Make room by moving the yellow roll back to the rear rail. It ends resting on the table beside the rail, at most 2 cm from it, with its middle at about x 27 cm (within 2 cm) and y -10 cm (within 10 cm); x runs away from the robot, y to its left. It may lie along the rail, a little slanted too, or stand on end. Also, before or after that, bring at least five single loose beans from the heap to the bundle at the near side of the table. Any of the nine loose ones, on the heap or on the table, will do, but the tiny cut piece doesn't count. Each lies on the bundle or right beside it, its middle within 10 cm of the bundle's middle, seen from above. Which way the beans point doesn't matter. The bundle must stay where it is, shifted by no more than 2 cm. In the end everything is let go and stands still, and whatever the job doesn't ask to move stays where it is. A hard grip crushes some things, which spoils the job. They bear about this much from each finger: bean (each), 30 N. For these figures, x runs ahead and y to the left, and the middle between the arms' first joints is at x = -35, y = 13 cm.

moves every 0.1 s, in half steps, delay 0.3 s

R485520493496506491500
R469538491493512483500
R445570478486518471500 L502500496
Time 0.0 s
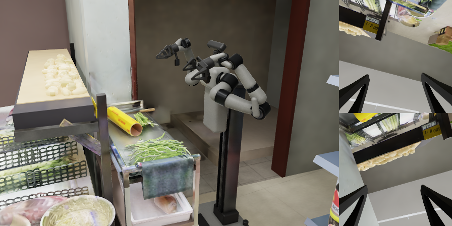C521 R481598758414538467522469407089e549643824 L522599640412538471542532415089e617643634

R431588473483524463500
R426602467482526459500
R425600465482526459500
R425602465484524457500
R426600462482524459500
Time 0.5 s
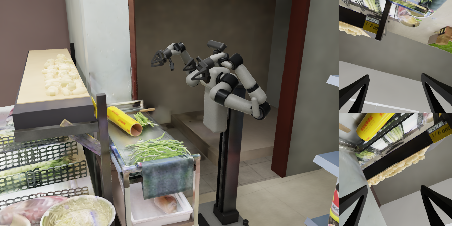C521 R469611753419553473500454411089e546640824 L522599640412538471542532415089e617643634

R426598462482526459500
R424596466481526460500
R424596464481524460500
R426598462481524457500
R427596461481524457500
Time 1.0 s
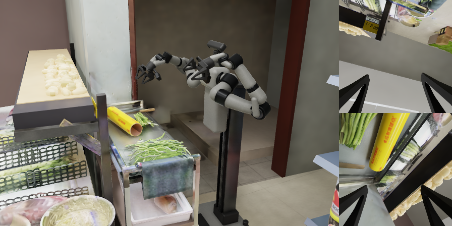C521 R449637744439576477461446425089e533628824 L522599640412538471542532415089e617643634

R427598461482524459500
R438596466486518468500
R451596466492514476500e435458431
R470582472497506485500e452464444
R481556477
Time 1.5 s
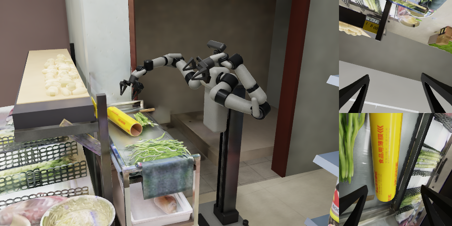C521 R430661735464589471429454448089e513614813 L522599640412538471542532415089e617643634

R489512481
R493504497
Re499492498
hold
hold
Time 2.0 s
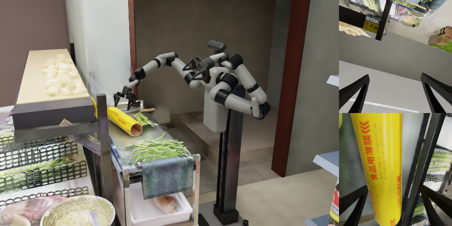C521 R423676730470591472422460452089e504609802 L522599640412538471542532415089e617643634

R502496499
hold
R503504500
R504510499
R506512501
R504514502e496476491
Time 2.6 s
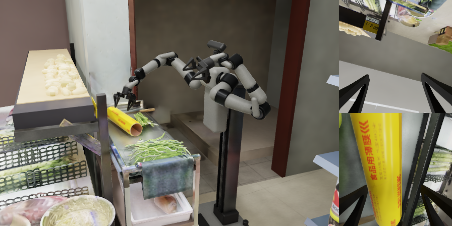C521 R423677730470591471422459453089e504609802 L522599640412538471542532415089e617643634

R504516502e493470488
R504508499
R503498490
R503508498
R506512498
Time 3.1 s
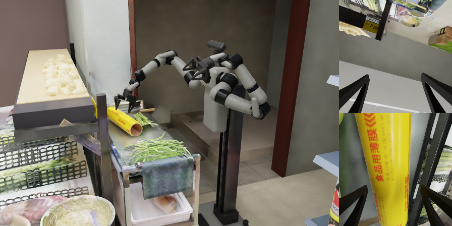C521 R424681732471591472421461453089e503606801 L522599640412538471542532415089e617643634

R506514501e495482489
R504518502e495480486
R506514501
R504508499
R506512498
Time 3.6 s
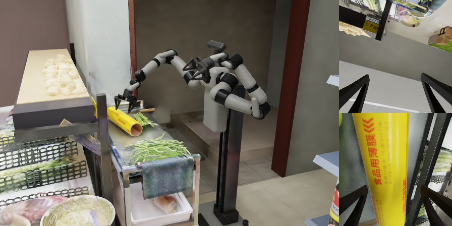C521 R424682731470591471422459453089e503605800 L522599640412538471542532415089e617643634

R504510499
R503512500e496488491
R506516501e495486489
R508516501
R502508496
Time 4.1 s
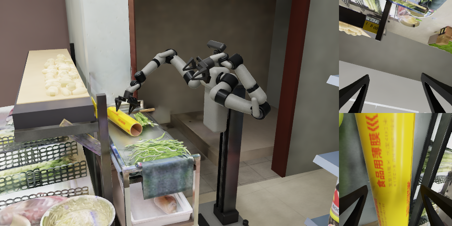C521 R425684731470591470422459453089e502604799 L522599640412538471542532415089e617643634

R498512497
R498512497
R496512498e493492483
R496514498e491490481
R496512501
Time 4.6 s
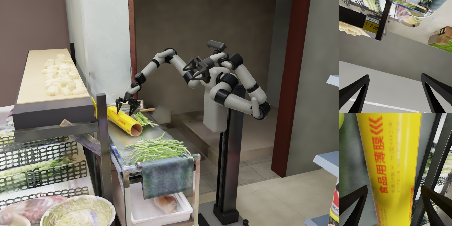C521 R425686730470591471423459452089e501602797 L522599640412538471542532415089e617643634

R492508499
R493512497
R496512498
R500500500
R500500500
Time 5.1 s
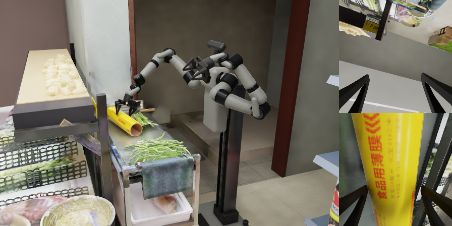C521 R424689730470591471422459452089e500602794 L522599640412538471542532415089e617643634

R501500502
hold
R500498503
R502496503
R506500505
R506502505
R501506502e499490491
R497510500e495492486
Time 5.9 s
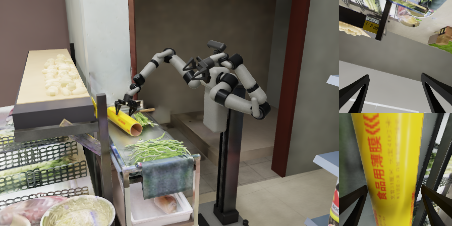C521 R425689729471591471422460452090e499601794 L522599640412538471542532415089e617643634

R496512498
R495512496
R494514499
R499518498
R498516497
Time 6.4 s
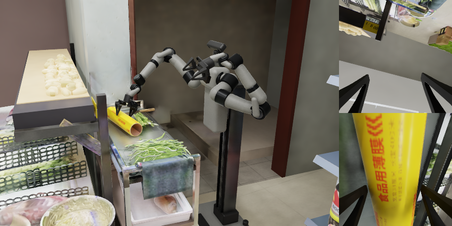C521 R425689729470591471422459452090e499600792 L522599640412538471542532415089e617643634

R494512495
R498510497
R500500500
R500500500
hold
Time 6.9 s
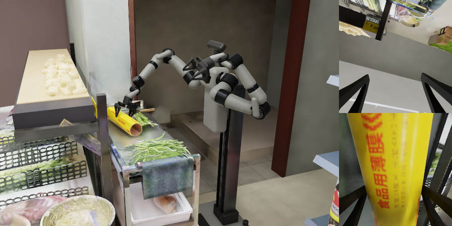C521 R424692729470591471422460452090e498602791 L522599640412538471542532415089e617643634

hold
R500500500500500500485
R500500500500500500485
R500502500500500500486
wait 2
R500476500
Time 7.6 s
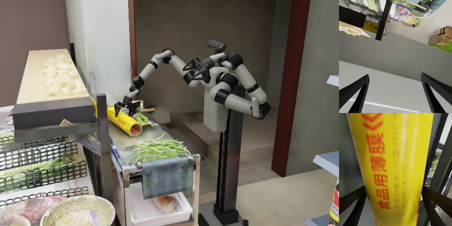C521 R424692729470591471422460452090e498602791 L522599640412538471542532415089e617643634

R500452500
R499458498
R488466497
R483474497497502507490
R486476498
R486476498
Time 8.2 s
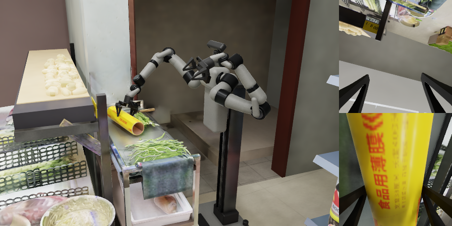C521 R426691729474592472421463451090e499600791 L522599640412538471542532415089e617643634

R485476496
R485480496
R490486497
R493490500
R496494498
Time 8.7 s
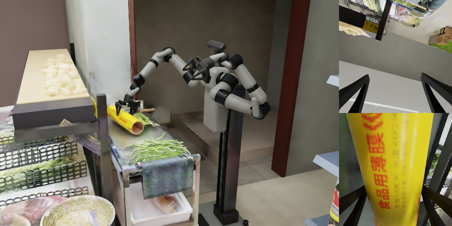C521 R426689729473592472422462451090e499600792 L522599640412538471542532415089e617643634

R497496500
hold
hold
hold
R482500496500508500490
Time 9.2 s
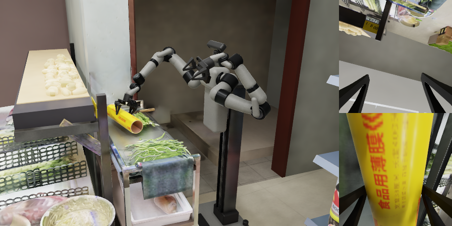C521 R425688729472591471422460451090e499599791 L522599640412538471542532415089e617643634

R467500489500516500490
R454502481502522499490
R455510476502524496490
R463518480502520496490
R473520483502516496490
R481522491502508496490
R487520492
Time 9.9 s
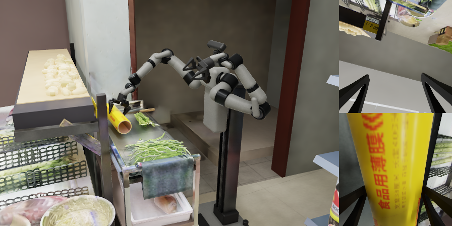C521 R413686725466591476415459466090e495602784 L522599640412538471542532415089e617643634

R494520492
R499520491
R504516492
R506510495
R506504495499498498514
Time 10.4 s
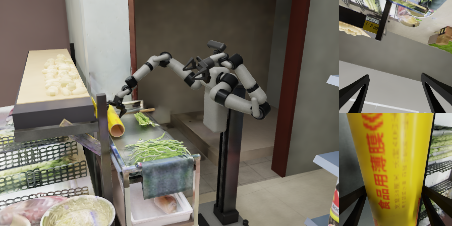C521 R408689724464591480413460471090e493606778 L522599640412538471542532415089e617643634

R505502494
R504504495
R505504496
R512520503
R512522503
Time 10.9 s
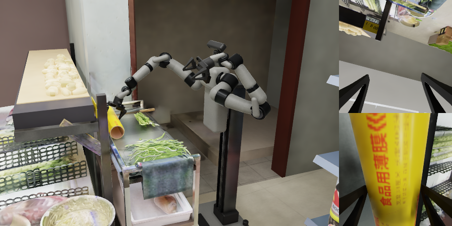C521 R407689723464591479414459471090e492606777 L522599640412538471542532415089e617643634

R510516503
R508512501
R507510500
R506508501
R503504500
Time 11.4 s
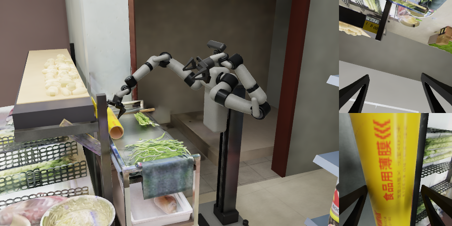C521 R407688723463590478414458471090e493606777 L522599640412538471542532415089e617643634

hold
hold
hold
R498494501 L500500500500500500460
R498488501 L500500500500500500460
R500484500 L500500500500500500460
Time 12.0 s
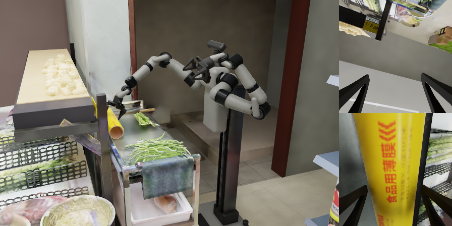C521 R407689722464591478414459470090e493606777 L522599640412538471542532415089e617643634

R501484502 L500500500500500500466
R504470505 L500500500500500500482e489508495
R509460509 L500500500500500500495e486508495
R519440526
R524426540
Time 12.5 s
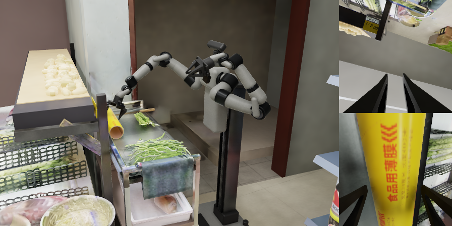C521 R408687722465591478414460470090e493604778 L522598640412539471542532415022e617643633

R528412566
R535408589e557466599
R532422608502498499500e564488609
R526436617500492497500
R521456624501488494500
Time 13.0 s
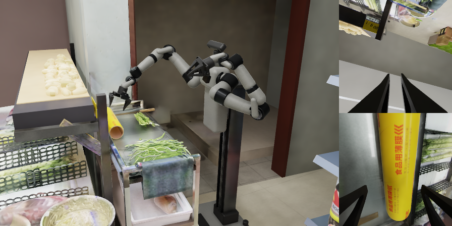C521 R417673731466591477414461469090e500595790 L522598640412538471542533415019e616644633

R520464616501484494500
R514464618501484494500
R511462603499486496500
R501468566498490501500e527614544
R499462560498488501500e517640527
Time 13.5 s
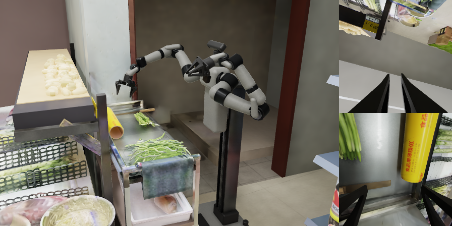C521 R424663763475595479414468459090e515600813 L522598640412538471542532415019e615644633

R514482584496486495500e517598513
R515512595502494489500
R514512567501494492500
R507500530
R500494510
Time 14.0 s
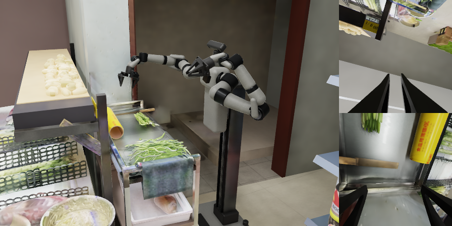C521 R426656785480596478419472449090e522621822 L522598640412538471542532415019e615644633

R498494501
R498496501
R498496501
R498496501
R498496501
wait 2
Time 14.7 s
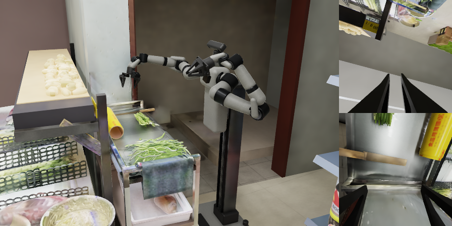C521 R428658791484596478419475447090e523624823 L522598640412538471542532415019e615644633

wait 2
Le500500500
L496500495e498500497
L491498491501502502500e494500495
L489494488502502503500e490498493
L485490486502504503500e489496491
L480486482504506505500e485494489
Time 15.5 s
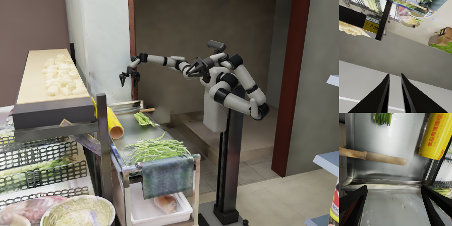C521 R428658791484596478419475447090e523624823 L521599640412539471542533415019e615644633

L476486478505506504500e482494486
L474486477505506504500e478494484
L470484475505506506500e477492485
L467484475505508506500e475492483
L464488474505508504500e471490481
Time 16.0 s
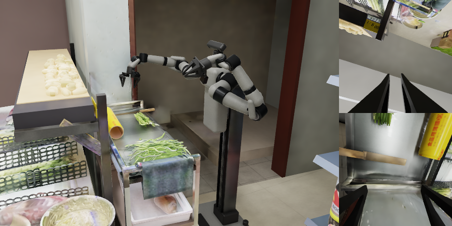C521 R428658791484596478419475447090e523624823 L516598635411539476539536415019e611644630

L460490475504508502500e470486480
L455490479504510502500e469484481
L452494478506510501500e469484481
L449498480503510500500e467482482
L447502484503510500500e467480482
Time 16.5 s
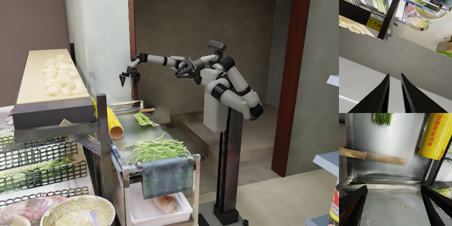C521 R428658791484596478419475447090e523624823 L506598629410540484533541415019e604641625

L446506490503512498500e465478483
L445510493501512494500e464474484
L443512497501512494500e464472484
L445518503500514493500e465470486
L448524506499514491500e466468487
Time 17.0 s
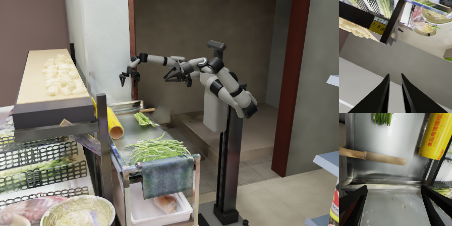C521 R428658791484596478419475447090e523624823 L492602625410544495526543414019e596637621

L448530510496514491500e469468491
L452534515495514489500e470466492
L459540518494514485500e471464494
L464542519494514485500e472462496
L471546521491514484500e476462498
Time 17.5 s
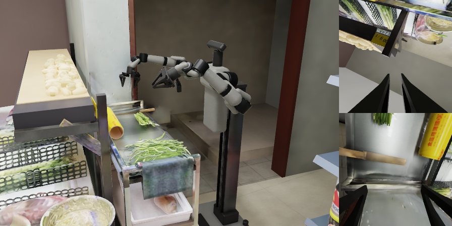C521 R428658791484596478419475447090e523624823 L478611627416553506519540411019e587630618

L478552521490516483500e477464499
L485554521490516483500e478464501
L490554517489514481500e482462503
L500558517488514479500e485462503
L507558512487512482500e489464505
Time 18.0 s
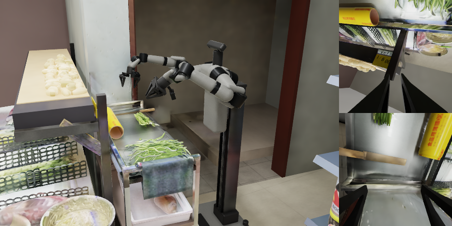C521 R428658791484596478419475447090e523624823 L470628633428568513513531406019e581621617

L513556511487512482500e492466506
L521560505486512478500e492468506
L526554498485510479500e493468507
L529550496486510481500e497468507
L532550494489510481500e499470508
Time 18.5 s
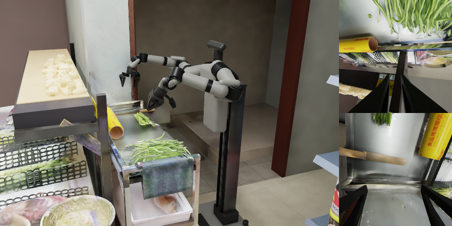C521 R428658791484596478419475447090e523624823 L472646638445583513505519402019e577613618

L535546487487506482500e500474507
L535538487488506484500e500476507
L537536483488506484500e501476509
L537532480488506484500e503478508
L534524483491506487500e502482506
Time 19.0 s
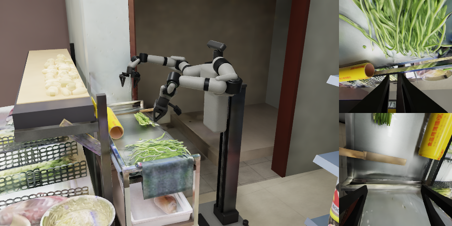C521 R428658791484596478419475447090e523624823 L481661638463593507499507400019e576606620

L529520482490504490500e504484505
L525518484493502490500e502486506
L521514485494500492500e501490504
L512506486496500495500e502492503
L507504490e501496502
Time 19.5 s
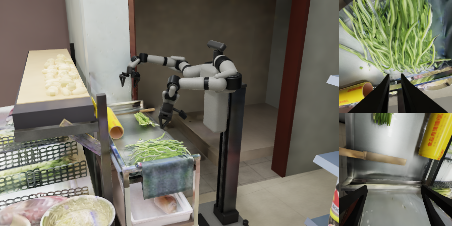C521 R428658791484596478419475447090e523624823 L491670635476597500494498400019e576602622

L504502492e503498500
L502500496
hold
hold
hold
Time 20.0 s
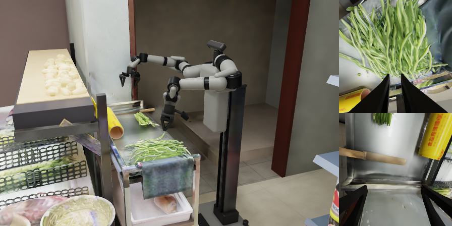C521 R428658791484596478419475447090e523624823 L493672634480598498493496400019e576600623

hold
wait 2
L499514491
L498528487497498500500
L497548482
L495558479
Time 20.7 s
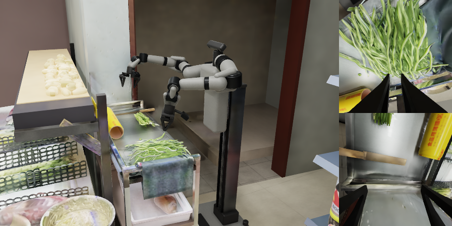C521 R428658791484596478419475447090e523624823 L493672634480598498493496400019e576601622

L498556487
L492540496
L490518500
L492502499
L493498500
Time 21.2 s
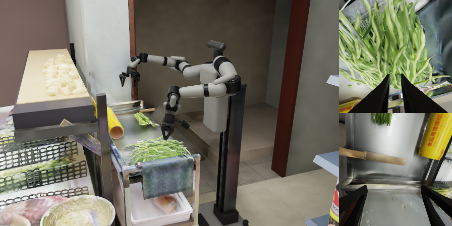C521 R428658791484596478419475447090e523624823 L494684629482598496494495400019e576606621

L494496499
L494496499
L494496499
L496498501
hold
hold
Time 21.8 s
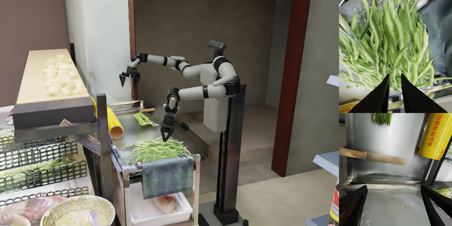C521 R428658791484596478419475447090e523624823 L493685629481598496494495400019e575608621

hold
L497506500
L494510499
L496510501
L496512501
L496514501
L497512500
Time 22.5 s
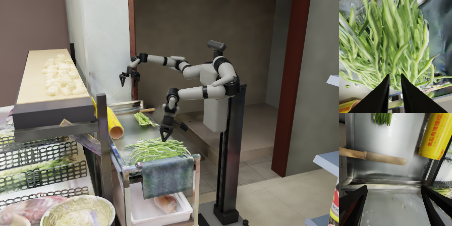C521 R428658791484596478419475447090e523624823 L492686629480598496494495400019e574608621

L500512500
L499514498
L499514498
L499516498
L497516500
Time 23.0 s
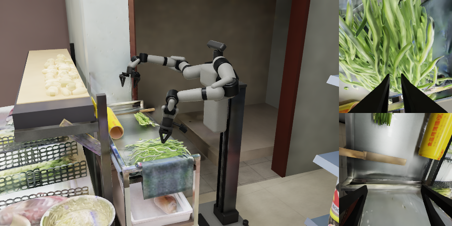C521 R428658791484596478419475447090e523624823 L491688629480598496494495400019e573610621

L498514501
L500514503
L498516501
L500500500
hold
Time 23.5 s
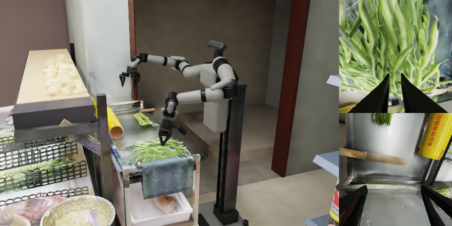C521 R428658791484596478419475447090e523624823 L491691629480598496494495400019e572612621

hold
hold
L500502500500500500488
L500502500500500500488
L500500500500500500495
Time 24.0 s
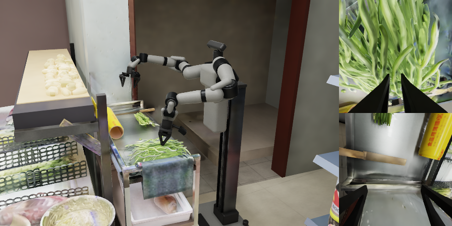C521 R428658791484596478419475447090e523624823 L490691629480598497494495400019e572612621

hold
L503488498
L507478500
L506456501
L503434498
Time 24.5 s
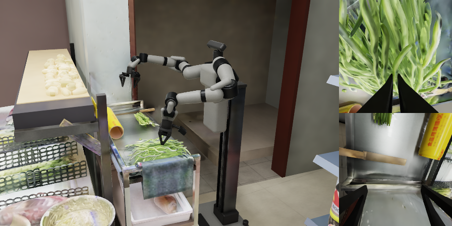C521 R428658791484596478419475447090e523624823 L490691629480598497494496400008e572611621

L499452498
L496480498
hold
L504502502
L504502502
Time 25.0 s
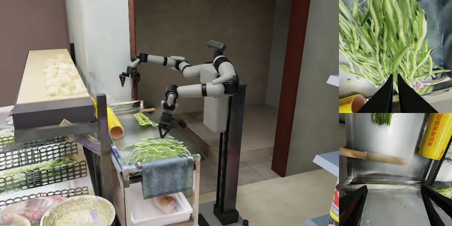C521 R428658791484596478419475447090e523624823 L490681629479598497495496400008e573606622

L504502502
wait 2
L495490521
L489480540
L479480572500504500500
L465486602500508503500
L462494621501510502500
L461494627501510502500
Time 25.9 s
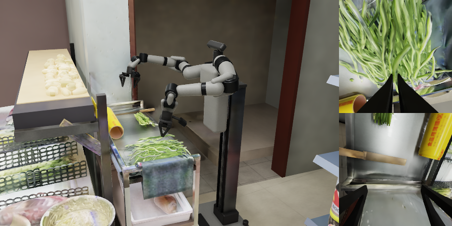C521 R428658791484596478419475447090e523624823 L490680634481598497495496400008e572605623

L460492628500508503500
L460494625500508503500
L462496624500508503500
L461496627500508503500
L464496630500508500500
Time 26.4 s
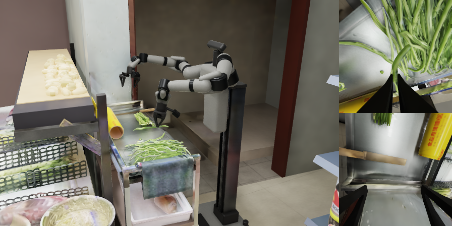C521 R428658791484596478419475447090e523624823 L482679664481598499488496401008e558605628

L464496630500508500500
L464498630501508502500
L466500631501508502500
L466500631500510500500
L466498631500510500500
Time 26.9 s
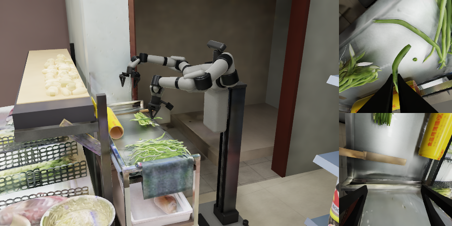C521 R428658791484596478419475447090e523624823 L473678696480598500482496402008e540607640

L467496635500508500500
L468496637501508502500
L470500633501508502500
L470502626501508502500
L483528579
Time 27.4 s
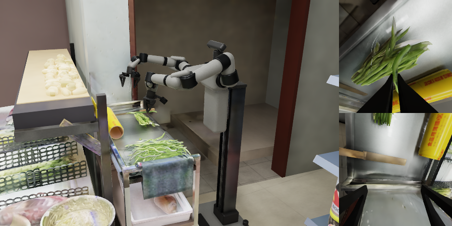C521 R428658791484596478419475447090e523624823 L465679727481598501475496403008e525611661

L495548541
L500548510
L498542494
L498518501502500499513
L497508500502500499513
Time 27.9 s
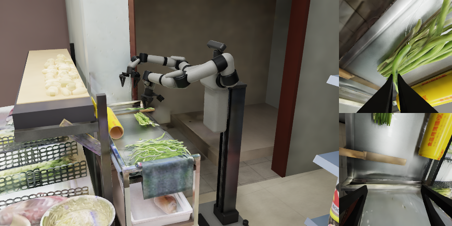C521 R428658791484596478419475447090e523624823 L460684748480598502470496405008e518615681

L498502501501500502508
L498500504
hold
hold
hold
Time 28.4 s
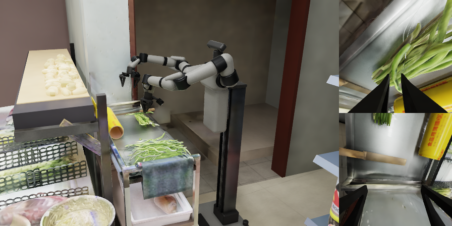C521 R428658791484596478419475447090e523624823 L460688747481598502471496404019e518618681

hold
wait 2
L500476500
L500452500
L508440467500498500500
L513440429500494500500
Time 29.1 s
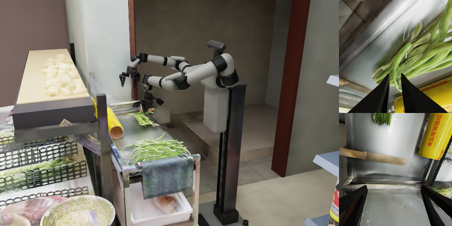C521 R428658791484596478419475447090e523624823 L460688747481598502471496404019e518617680

L513472379496488501500
L515492358497486502500
L524502356497488500500
L529504363499488498500
L528500366500488500500
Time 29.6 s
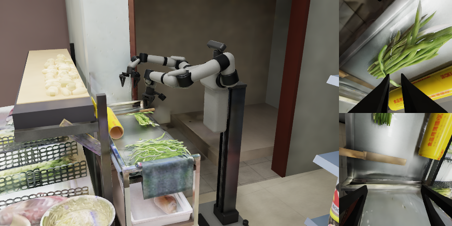C521 R428658791484596478419475447090e523624823 L464677734480598503473497404019e522611667

L530498364498488501500
L528500361497488500500
L530500364499490498500
L528498366498490501500
L528496366498490501500
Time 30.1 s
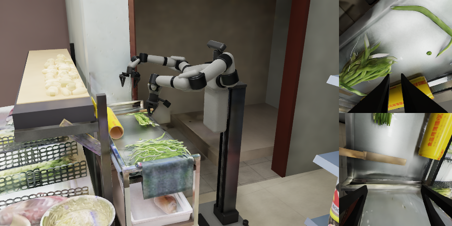C521 R428658791484596478419475447090e523624823 L471678701480598501483497401019e538607643

L531498366500490500500
L530500367500488500500
L534500369500488500500
L534500369500490500500
L530512382499492498500
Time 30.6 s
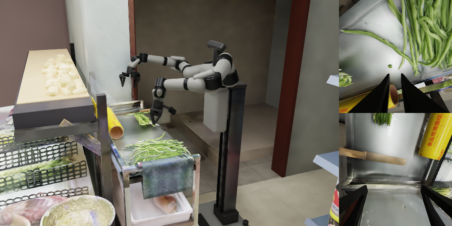C521 R428658791484596478419475447090e523624823 L479678668480598498491496400019e555604630

L527528394499492498500
L519542431500494497500
L513548461
L505526484
L499504496
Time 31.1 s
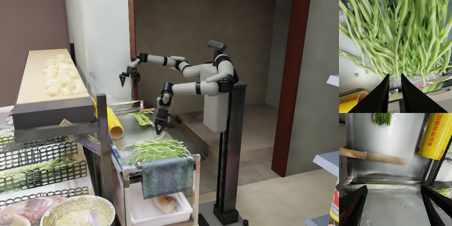C521 R428658791484596478419475447090e523624823 L485682639480598496498495400019e567606624

L496494498
L495492496
L495492496
L495492496
L496496498
hold
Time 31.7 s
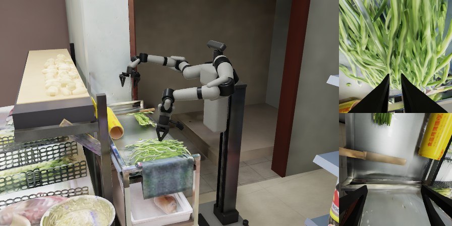C521 R428658791484596478419475447090e523624823 L487687635482598496499496400019e568609623

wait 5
L500506500
L502512499
L500516497
L500518500501502502500
L500518500
L498518501
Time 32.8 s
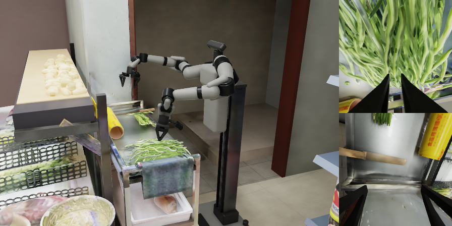C521 R428658791484596478419475447090e523624823 L486687634481598496499495400019e568609623

L497514502
L495514504
L495518504
L497516500
L498516501
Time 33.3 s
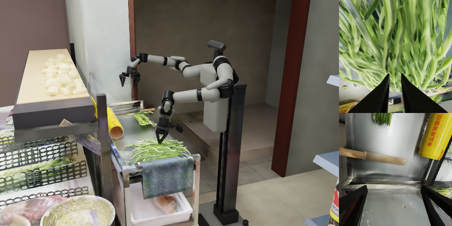C521 R428658791484596478419475447090e523624823 L486691634481598496498495400019e568612622

L496516501
L497516502
L500500500
hold
hold
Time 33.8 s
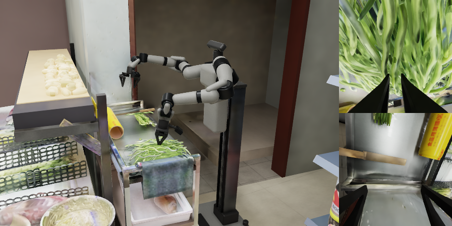C521 R428658791484596478419475447090e523624823 L486693634481598496498496400019e567613622

hold
L501502502500500500489
L501500502500500500489
L500500500500500500495
hold
L502490503
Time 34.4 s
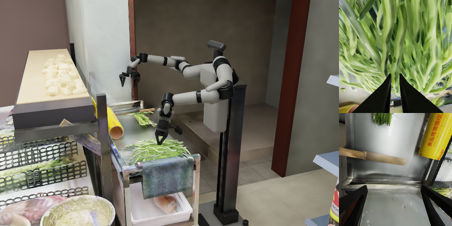C521 R428658791484596478419475447090e523624823 L486693634481598496498496400012e567613622

L504478502
L504456499
L502436496
L501456494
L500484497
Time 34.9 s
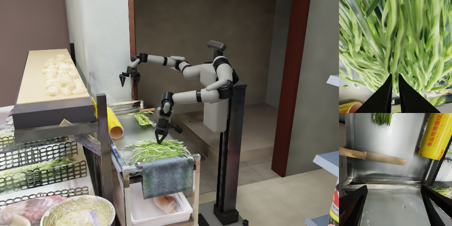C521 R428658791484596478419475447090e523624823 L486691635480598498498497400010e567612623

L504502499
L504502499
L506502501
L506504501
L503502500
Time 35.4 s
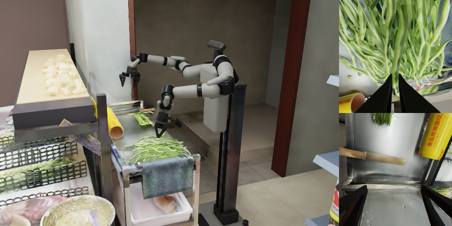C521 R428658791484596478419475447090e523624823 L485683634479598497498496400010e568608623

hold
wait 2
L496486518
L490470534
L473468569498504501500
L457474601500508503500
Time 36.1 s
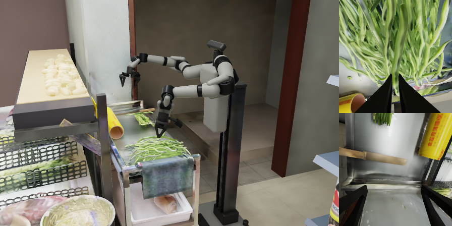C521 R428658791484596478419475447090e523624823 L486683635480598497498496400010e568607623

L454490627501512502500
L454494627500512503500
L454494630500510503500
L452492631501510504500
L455494632500510503500
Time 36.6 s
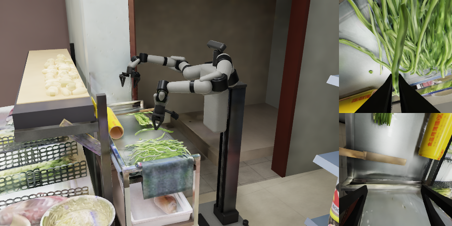C521 R428658791484596478419475447090e523624823 L480680656482598497493496400010e559605628

L458496632501510502500
L456494633501512502500
L457494635501512502500
L458496637501510502500
L460496638501510502500
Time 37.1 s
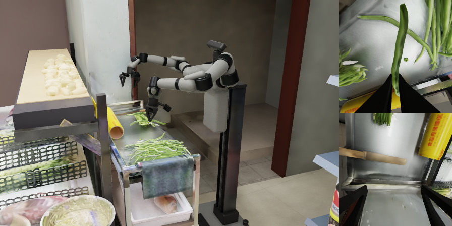C521 R428658791484596478419475447090e523624823 L470679688481598499485496401010e541607640

L460496635500512500500
L460494638501512502500
L461496637501512502500
L464500635501512502500
L481526590501508502500
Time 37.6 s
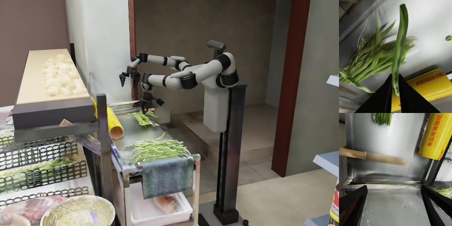C521 R428658791484596478419475447090e523624823 L459680720481598500477496403010e525611661

L496548550
L501550514
L498542497
L497518502503498500510
L498506504503498500510
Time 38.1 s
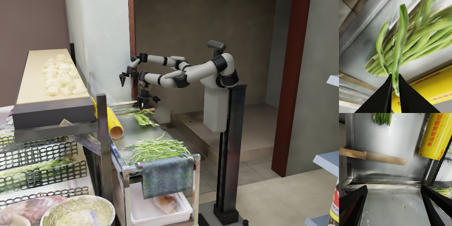C521 R428658791484596478419475447090e523624823 L454685742480598502469496405010e518616682

L497500502503500500507
hold
hold
hold
hold
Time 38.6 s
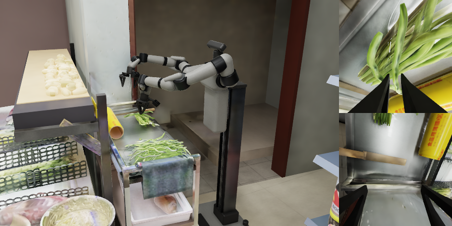C521 R428658791484596478419475447090e523624823 L453689741480598502471496404019e518619682

hold
hold
hold
L500478500
L500456500
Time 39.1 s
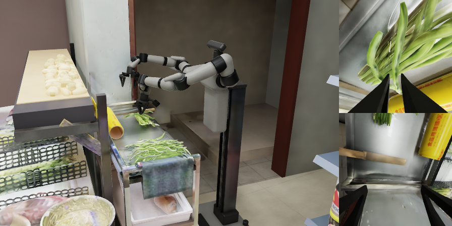C521 R428658791484596478419475447090e523624823 L453689741480598502471496404019e518618682

L506440471498496501500
L514436441
L520466394496490501500
L525494368496486501500
L531508359496486501500
L532504363497488500500
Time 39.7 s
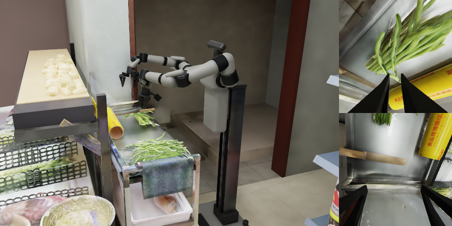C521 R428658791484596478419475447090e523624823 L457678737481598505471499404019e520613674

L533500372499488498500
L535500375500488500500
L539502373500488500500
L538502371497490500500
L535502371497488500500
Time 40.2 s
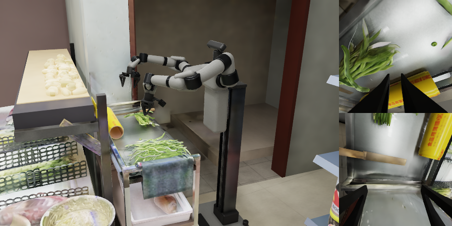C521 R428658791484596478419475447090e523624823 L464678704480598501481497402019e532609649

L538502376500490500500
L538500376500490500500
L537500374500488500500
L537502377500488500500
L538504379499490498500
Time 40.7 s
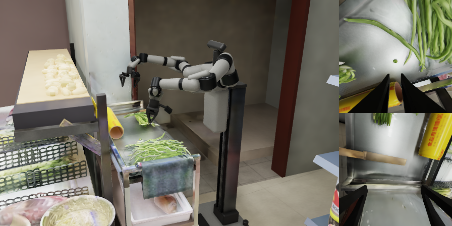C521 R428658791484596478419475447090e523624823 L473678673480598498490496401019e549606633

L531526400499492498500
L524548421500494500500
L519558454
L512552479
L502524496
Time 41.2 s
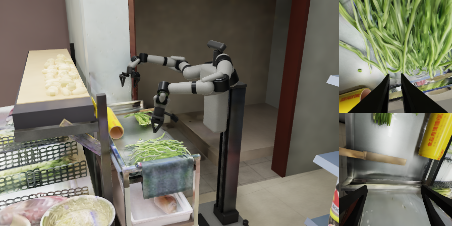C521 R428658791484596478419475447090e523624823 L481681643479598495499495400019e563606625

L498504501
L495496504
L494494502
L494494502
L494494502
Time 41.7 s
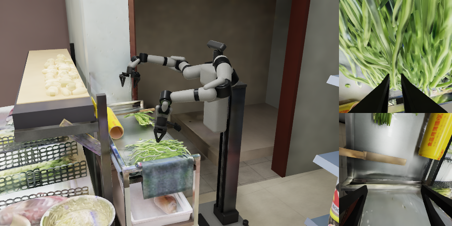C521 R428658791484596478419475447090e523624823 L484691638482598496500496400019e565612624

L497496502
L497496502
L498496501
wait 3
L498506501
L497512502
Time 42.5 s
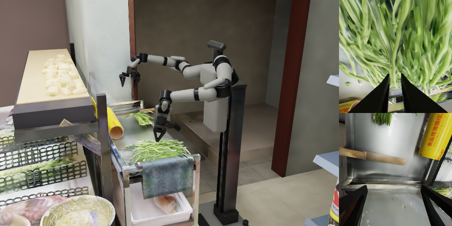C521 R428658791484596478419475447090e523624823 L483690638481598496500496400019e565612624

L497516502
L498518501502502499500
L500520500
L499520498
L500516500
L502516499
L500518497
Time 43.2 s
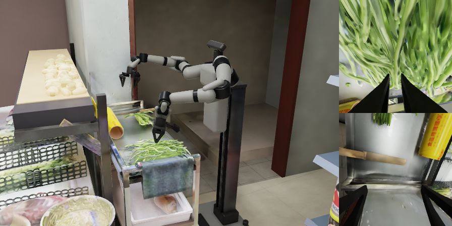C521 R428658791484596478419475447090e523624823 L482692639480598496498496400019e564613624

L499518496
L499518498
L499518498
L499516498
L499516498
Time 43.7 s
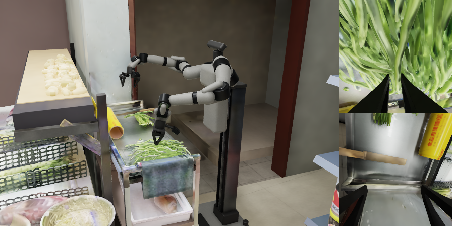C521 R428658791484596478419475447090e523624823 L482695639480598497498496400019e563615624

L500500500
L500500500
hold
L503506500
L503504500500500500488
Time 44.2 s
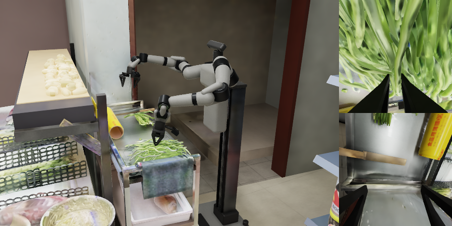C521 R428658791484596478419475447090e523624823 L481697639480598497498496400019e562617624

L503504500500500500488
L502502499500500500495
hold
L504490499
L506478498
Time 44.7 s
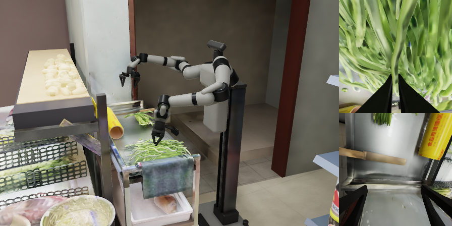C521 R428658791484596478419475447090e523624823 L481697639480598497498497400009e562616624

L504454502
L501434494
L499454496
L500484497
L504502499
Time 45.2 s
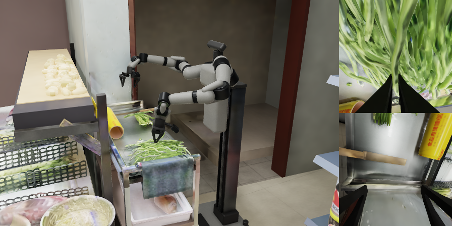C521 R428658791484596478419475447090e523624823 L481691640480598499498498400009e563614624

L506504501
L506502501
L504502499
L504502499
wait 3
L498478511
L494456522
L474450563498504501500
L459456594498508504500
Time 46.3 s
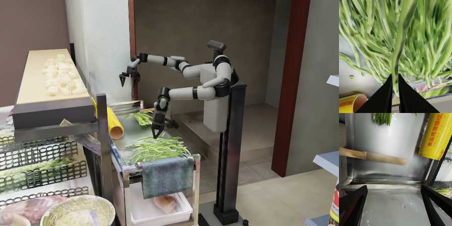C521 R428658791484596478419475447090e523624823 L481687640480598498498497400009e563610625

L454476630501512502500
L452488634501512502500
L451494637501512502500
L451492637500512503500
L452494639500512503500
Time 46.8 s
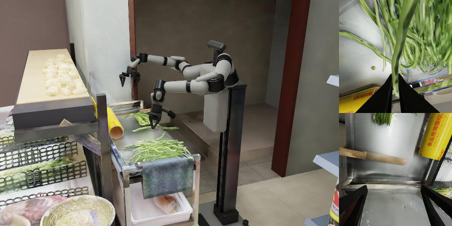C521 R428658791484596478419475447090e523624823 L476679660481598498493496400009e555606630

L454494640501512502500
L455494639501512502500
L455496639501512502500
L457496642501512502500
L459494644501512502500
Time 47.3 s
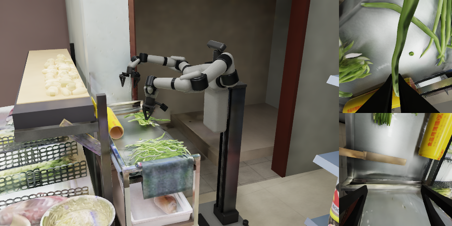C521 R428658791484596478419475447090e523624823 L465679693481598499483496401009e536608644

L461494644503512500500
L460492643501512502500
L476524596501510502500
L492548557503506500500
L500552520
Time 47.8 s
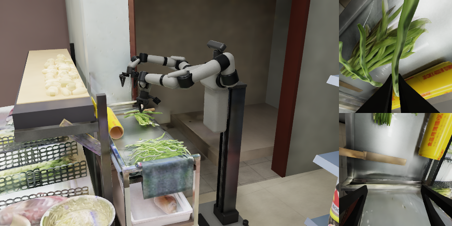C521 R428658791484596478419475447090e523624823 L454679725481598501475496403009e521612668

L497540500
L499516506502500499511
L499502506503500500511
L497496507503500500508
L497496507
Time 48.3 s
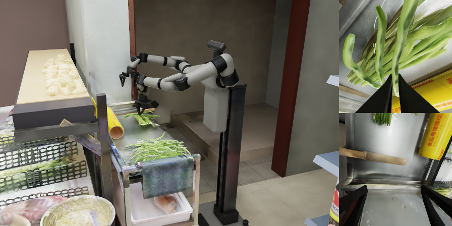C521 R428658791484596478419475447090e523624823 L452689735481598501471495404011e518618679

L496498505
L498498504
hold
hold
hold
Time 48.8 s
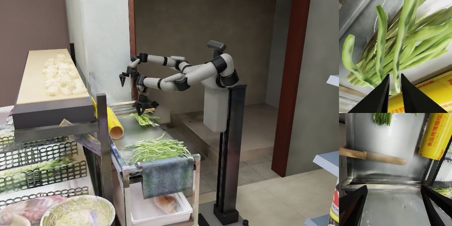C521 R428658791484596478419475447090e523624823 L452689735481598501471496404019e518618679

hold
L498476501
L498452501
L506440464498496501500
L513446426497494502500
L518476375494488502500
L522500353494484502500
L529508350497484500500
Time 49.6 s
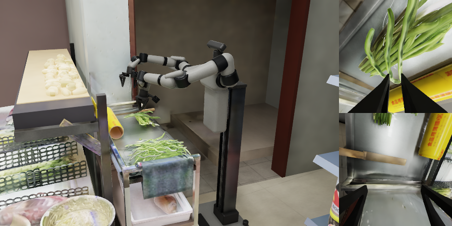C521 R428658791484596478419475447090e523624823 L454679735481598505470499405019e519614675

L530506357499484498500
L532504363499484498500
L533506365497486500500
L531504366498486501500
L532504363498486501500
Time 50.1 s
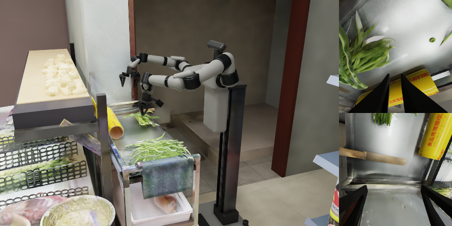C521 R428658791484596478419475447090e523624823 L460678702480598501481497402019e531609651

L534504364499488498500
L536502365499486498500
L535506368500486500500
L536510370500488500500
L528536393499490498500
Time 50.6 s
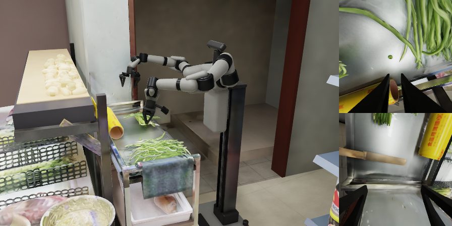C521 R428658791484596478419475447090e523624823 L468678670480598498492496400019e546607635

L523560419499492498500
L517568458
L511562482
L503530493
L499508498
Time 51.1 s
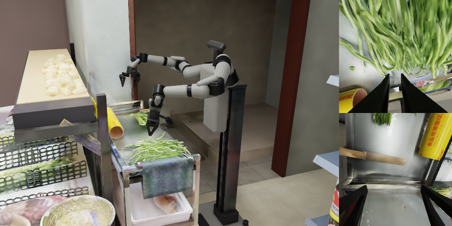C521 R428658791484596478419475447090e523624823 L474685643480598495501495400019e557610627

L496496498
L496496498
L496496498
L497496500
hold
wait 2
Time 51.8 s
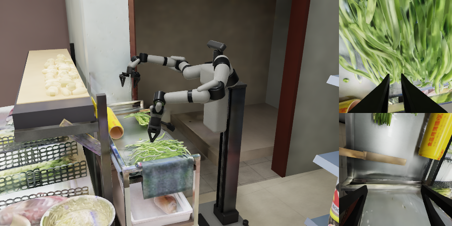C521 R428658791484596478419475447090e523624823 L476692642481598496501496400019e557615626

hold
L497504500500502500500
L494510499
L496514498500504500500
L498520501
L502520499
L501520502
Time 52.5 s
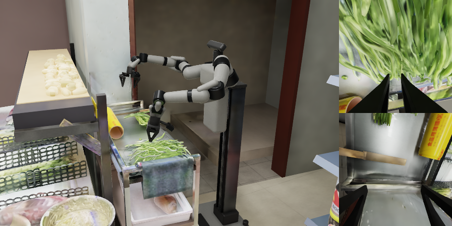C521 R428658791484596478419475447090e523624823 L474691641479598495500495400019e557615626

L501516502
L500518500
L500518500
L500518500
L501518502
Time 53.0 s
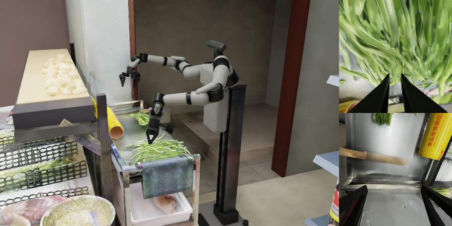C521 R428658791484596478419475447090e523624823 L473695641479598495499495400019e556618627

L500518500
L500516500
L500500500
hold
hold
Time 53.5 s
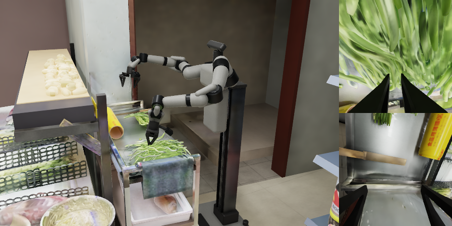C521 R428658791484596478419475447090e523624823 L473698641480598496499495400019e555620627

L501504502
L501504502500500500488
L501502502500500500488
L502500499500500500495
hold
L504490499
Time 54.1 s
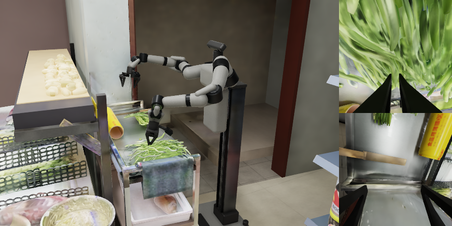C521 R428658791484596478419475447090e523624823 L472698641480598496499496400011e555620627

L506478501
L504454502
L501434494
L501456494
L502484496
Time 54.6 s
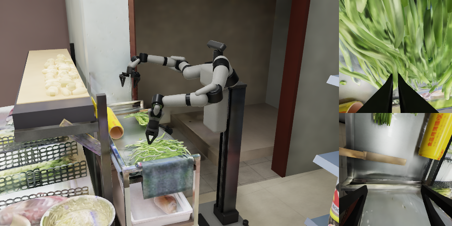C521 R428658791484596478419475447090e523624823 L472695642480598497499497400008e555619627

L506504501
L507504503
L506504501
L506504501
L506504501
L503502500
hold
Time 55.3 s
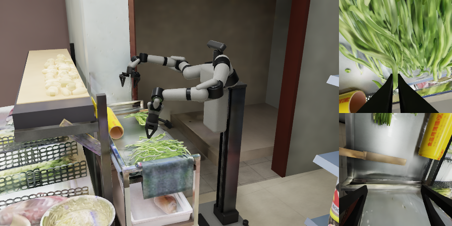C521 R428658791484596478419475447090e523624823 L472687642479598496499496400008e556614627

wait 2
L497478510
L494454519
L480444554498504501500
L468446585498508504500
L463472623500514503500
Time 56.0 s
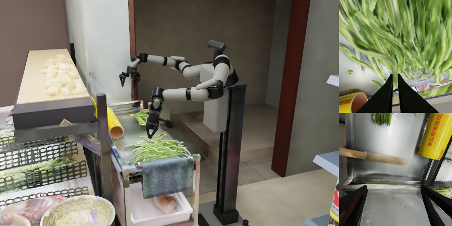C521 R428658791484596478419475447090e523624823 L473686643481598497499497400008e555613628

L462488634500514503500
L464496640501514502500
L462496634501514502500
L460492633500514503500
L461492637498514501500
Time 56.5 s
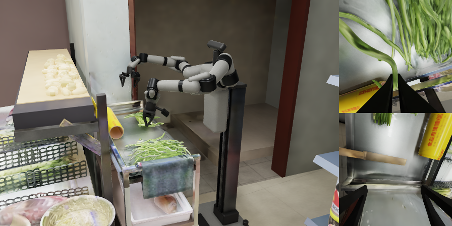C521 R428658791484596478419475447090e523624823 L467679668480598498490496401008e546608635

L464496640500514500500
L465494642501514502500
L468494640501514502500
L468494637501514502500
L476516596501510502500
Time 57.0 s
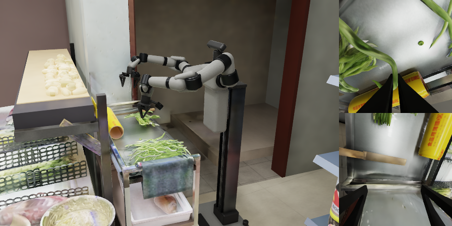C521 R428658791484596478419475447090e523624823 L458679700481598500479496402008e530610651

L486534559501506502500
L498544521
L498536501
L498516504503500500512
L497506502502500499512
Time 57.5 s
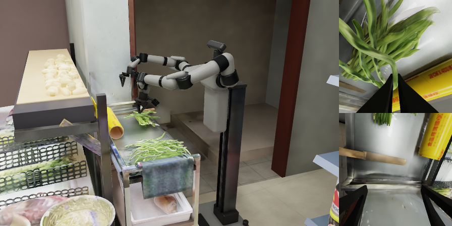C521 R428658791484596478419475447090e523624823 L453683724480598502470496405008e520614670

L497500502500498500508
hold
L498496504
hold
hold
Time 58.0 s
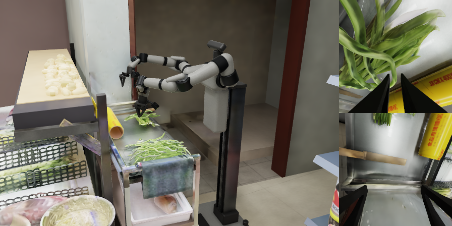C521 R428658791484596478419475447090e523624823 L453687723481598502471496404019e520617670

hold
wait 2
L500478500
L502456499
L520450466501496502500
L538456433500488503500
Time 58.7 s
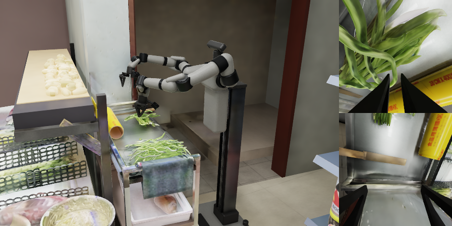C521 R428658791484596478419475447090e523624823 L453687724481598502472496404019e521616669

L552484388496478501500
L558500376496476501500
L565504376497478500500
L565504379497476500500
L565500381499476498500
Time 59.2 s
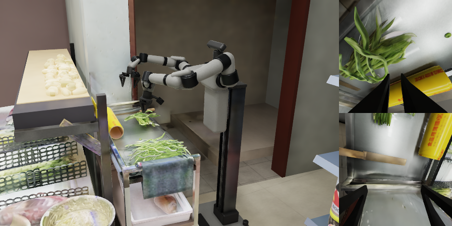C521 R428658791484596478419475447090e523624823 L462677713479598502479498402019e528608655

L569500383499478498500
L568500386500476500500
L566502387501476502500
L566502387500478500500
L568502386500478500500
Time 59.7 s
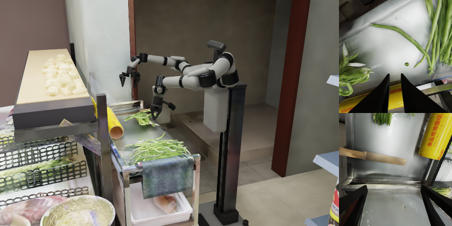C521 R428658791484596478419475447090e523624823 L479678685481598497498496400019e550602635

L568502389498478501500
L570504389498478501500
L555526408500482500500
L542546425500486500500
L527556458502494499500
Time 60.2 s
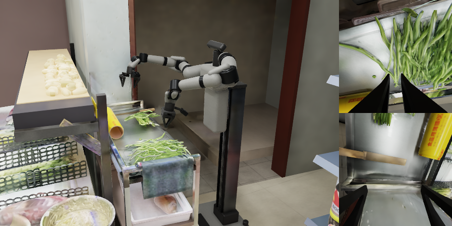C521 R428658791484596478419475447090e523624823 L496679659481598493517496402019e573596627

L515554477
L503528488
L503512498
hold
hold
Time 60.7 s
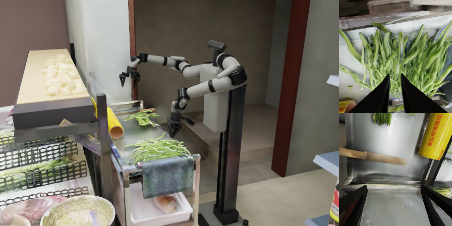C521 R428658791484596478419475447090e523624823 L503688645482598491525496403019e582596625

hold
L500506497500502500500
L499512496500506500500
L499514496500508500500
L500516497502508499500
L500514497502508499500
L500516497502508499500
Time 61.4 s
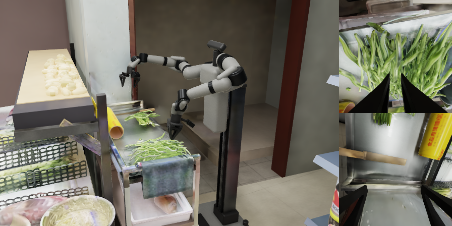C521 R428658791484596478419475447090e523624823 L503690644481598491523496403019e581597625

L497514500
L494514499
L494510499
L494510499
L494510499
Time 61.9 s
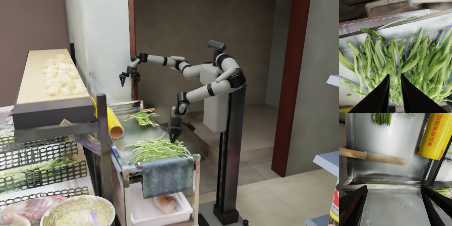C521 R428658791484596478419475447090e523624823 L503694643481598493518496402019e580599624

L494510499
L500500500
hold
hold
hold
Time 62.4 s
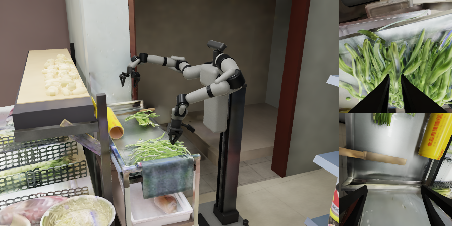C521 R428658791484596478419475447090e523624823 L503696643482598493517496402019e579601624

L497500500500500500489
L497500500500500500489
L499500498500500500494
hold
L503488500
L504478502
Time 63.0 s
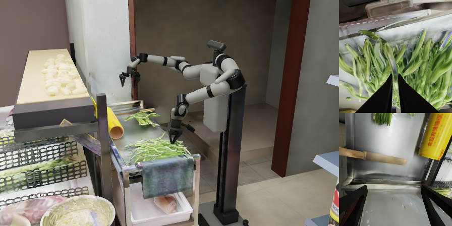C521 R428658791484596478419475447090e523624823 L503696643482598493517497402009e579600624

L501452502
L499432498
L494450495
L496480495
hold
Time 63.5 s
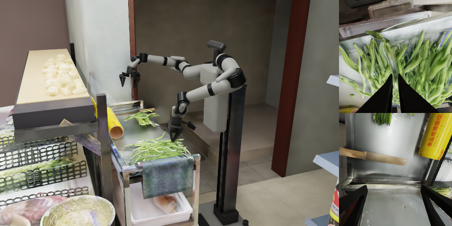C521 R428658791484596478419475447090e523624823 L504692644482598495517498402009e580599624

L503500500
L503498500
hold
hold
hold
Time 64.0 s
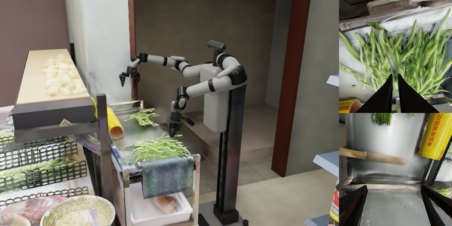C521 R428658791484596478419475447090e523624823 L502686643481598493517497402009e582596625

hold
L497480512
L490458524
L467456561498510501500
L447466588500516503500
L434482620501522502500
L432492621500522503500
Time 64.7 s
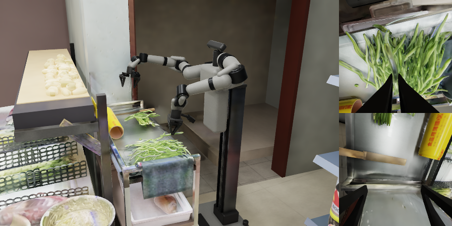C521 R428658791484596478419475447090e523624823 L503683646483598493518496402009e580595626

L428496622500524503500
L426496623501522502500
L429498626501522502500
L431498629501524502500
L435498629501524502500
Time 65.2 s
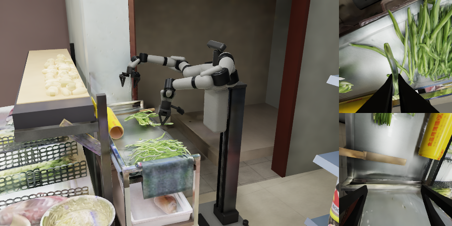C521 R428658791484596478419475447090e523624823 L487679674481598496500496400009e560599630

L435498629503524500500
L437498627502524499500
L436498626501522502500
L459522589501516502500
L480544554501510502500
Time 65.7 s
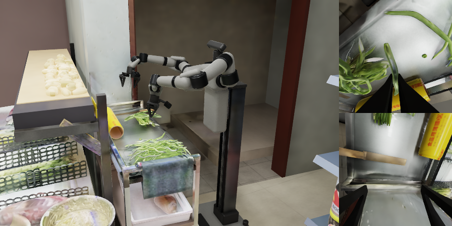C521 R428658791484596478419475447090e523624823 L470679704481598500481496402009e536607645

L496548518
L498540501
L501522502502500499511
L498508501502500499511
L498502501502500499508
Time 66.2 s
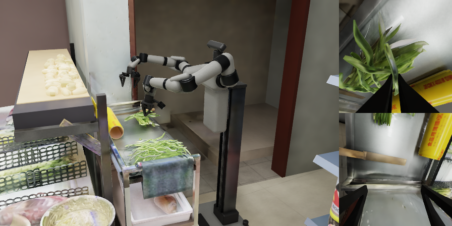C521 R428658791484596478419475447090e523624823 L462685719480598501471495404009e525614659

hold
hold
hold
hold
hold
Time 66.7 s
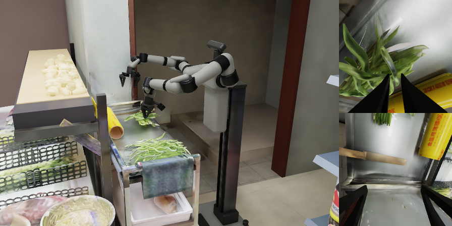C521 R428658791484596478419475447090e523624823 L462687718480598501472496404019e525616658

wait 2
L500476500
L500452500
L515428469498492501500
L526414437497486502500
L538428396497478502500
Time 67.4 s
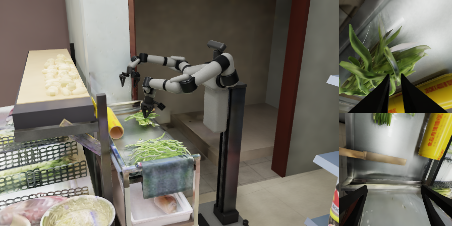C521 R428658791484596478419475447090e523624823 L463686720481598503471497404019e526614657

L548448376497472502500
L554458374496472501500
L552458381496474501500
L539462410497480502500
L529474434498484501500
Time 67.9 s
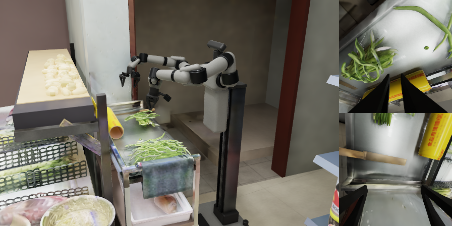C521 R428658791484596478419475447090e523624823 L473668702481598501484498401019e538600645

L515490467499492498500
L509498491
L504498502
L504498502
L504500502
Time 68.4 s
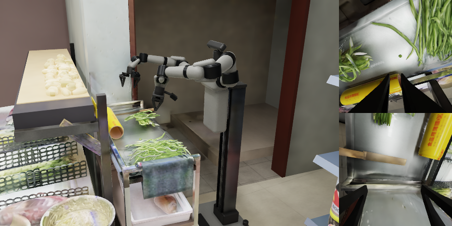C521 R428658791484596478419475447090e523624823 L480662684480598496497495400019e553592635

L504500502
hold
hold
hold
hold
hold
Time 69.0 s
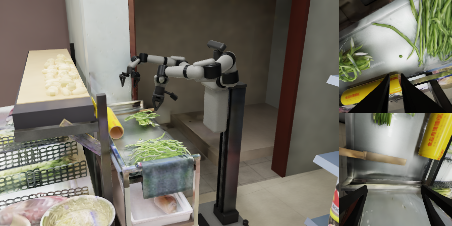C521 R428658791484596478419475447090e523624823 L480662685480598496497496400019e553592636

hold
hold
hold
hold
hold
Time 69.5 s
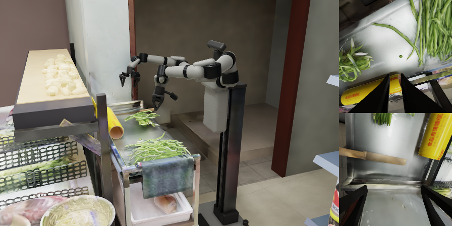C521 R428658791484596478419475447090e523624823 L480662685480598496497496400019e553592636

hold
hold
hold
hold
hold
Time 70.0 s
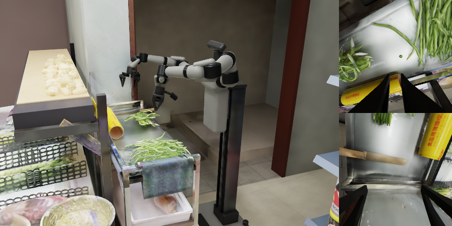C521 R428658791484596478419475447090e523624823 L480662685481598496497496400019e553592636

done
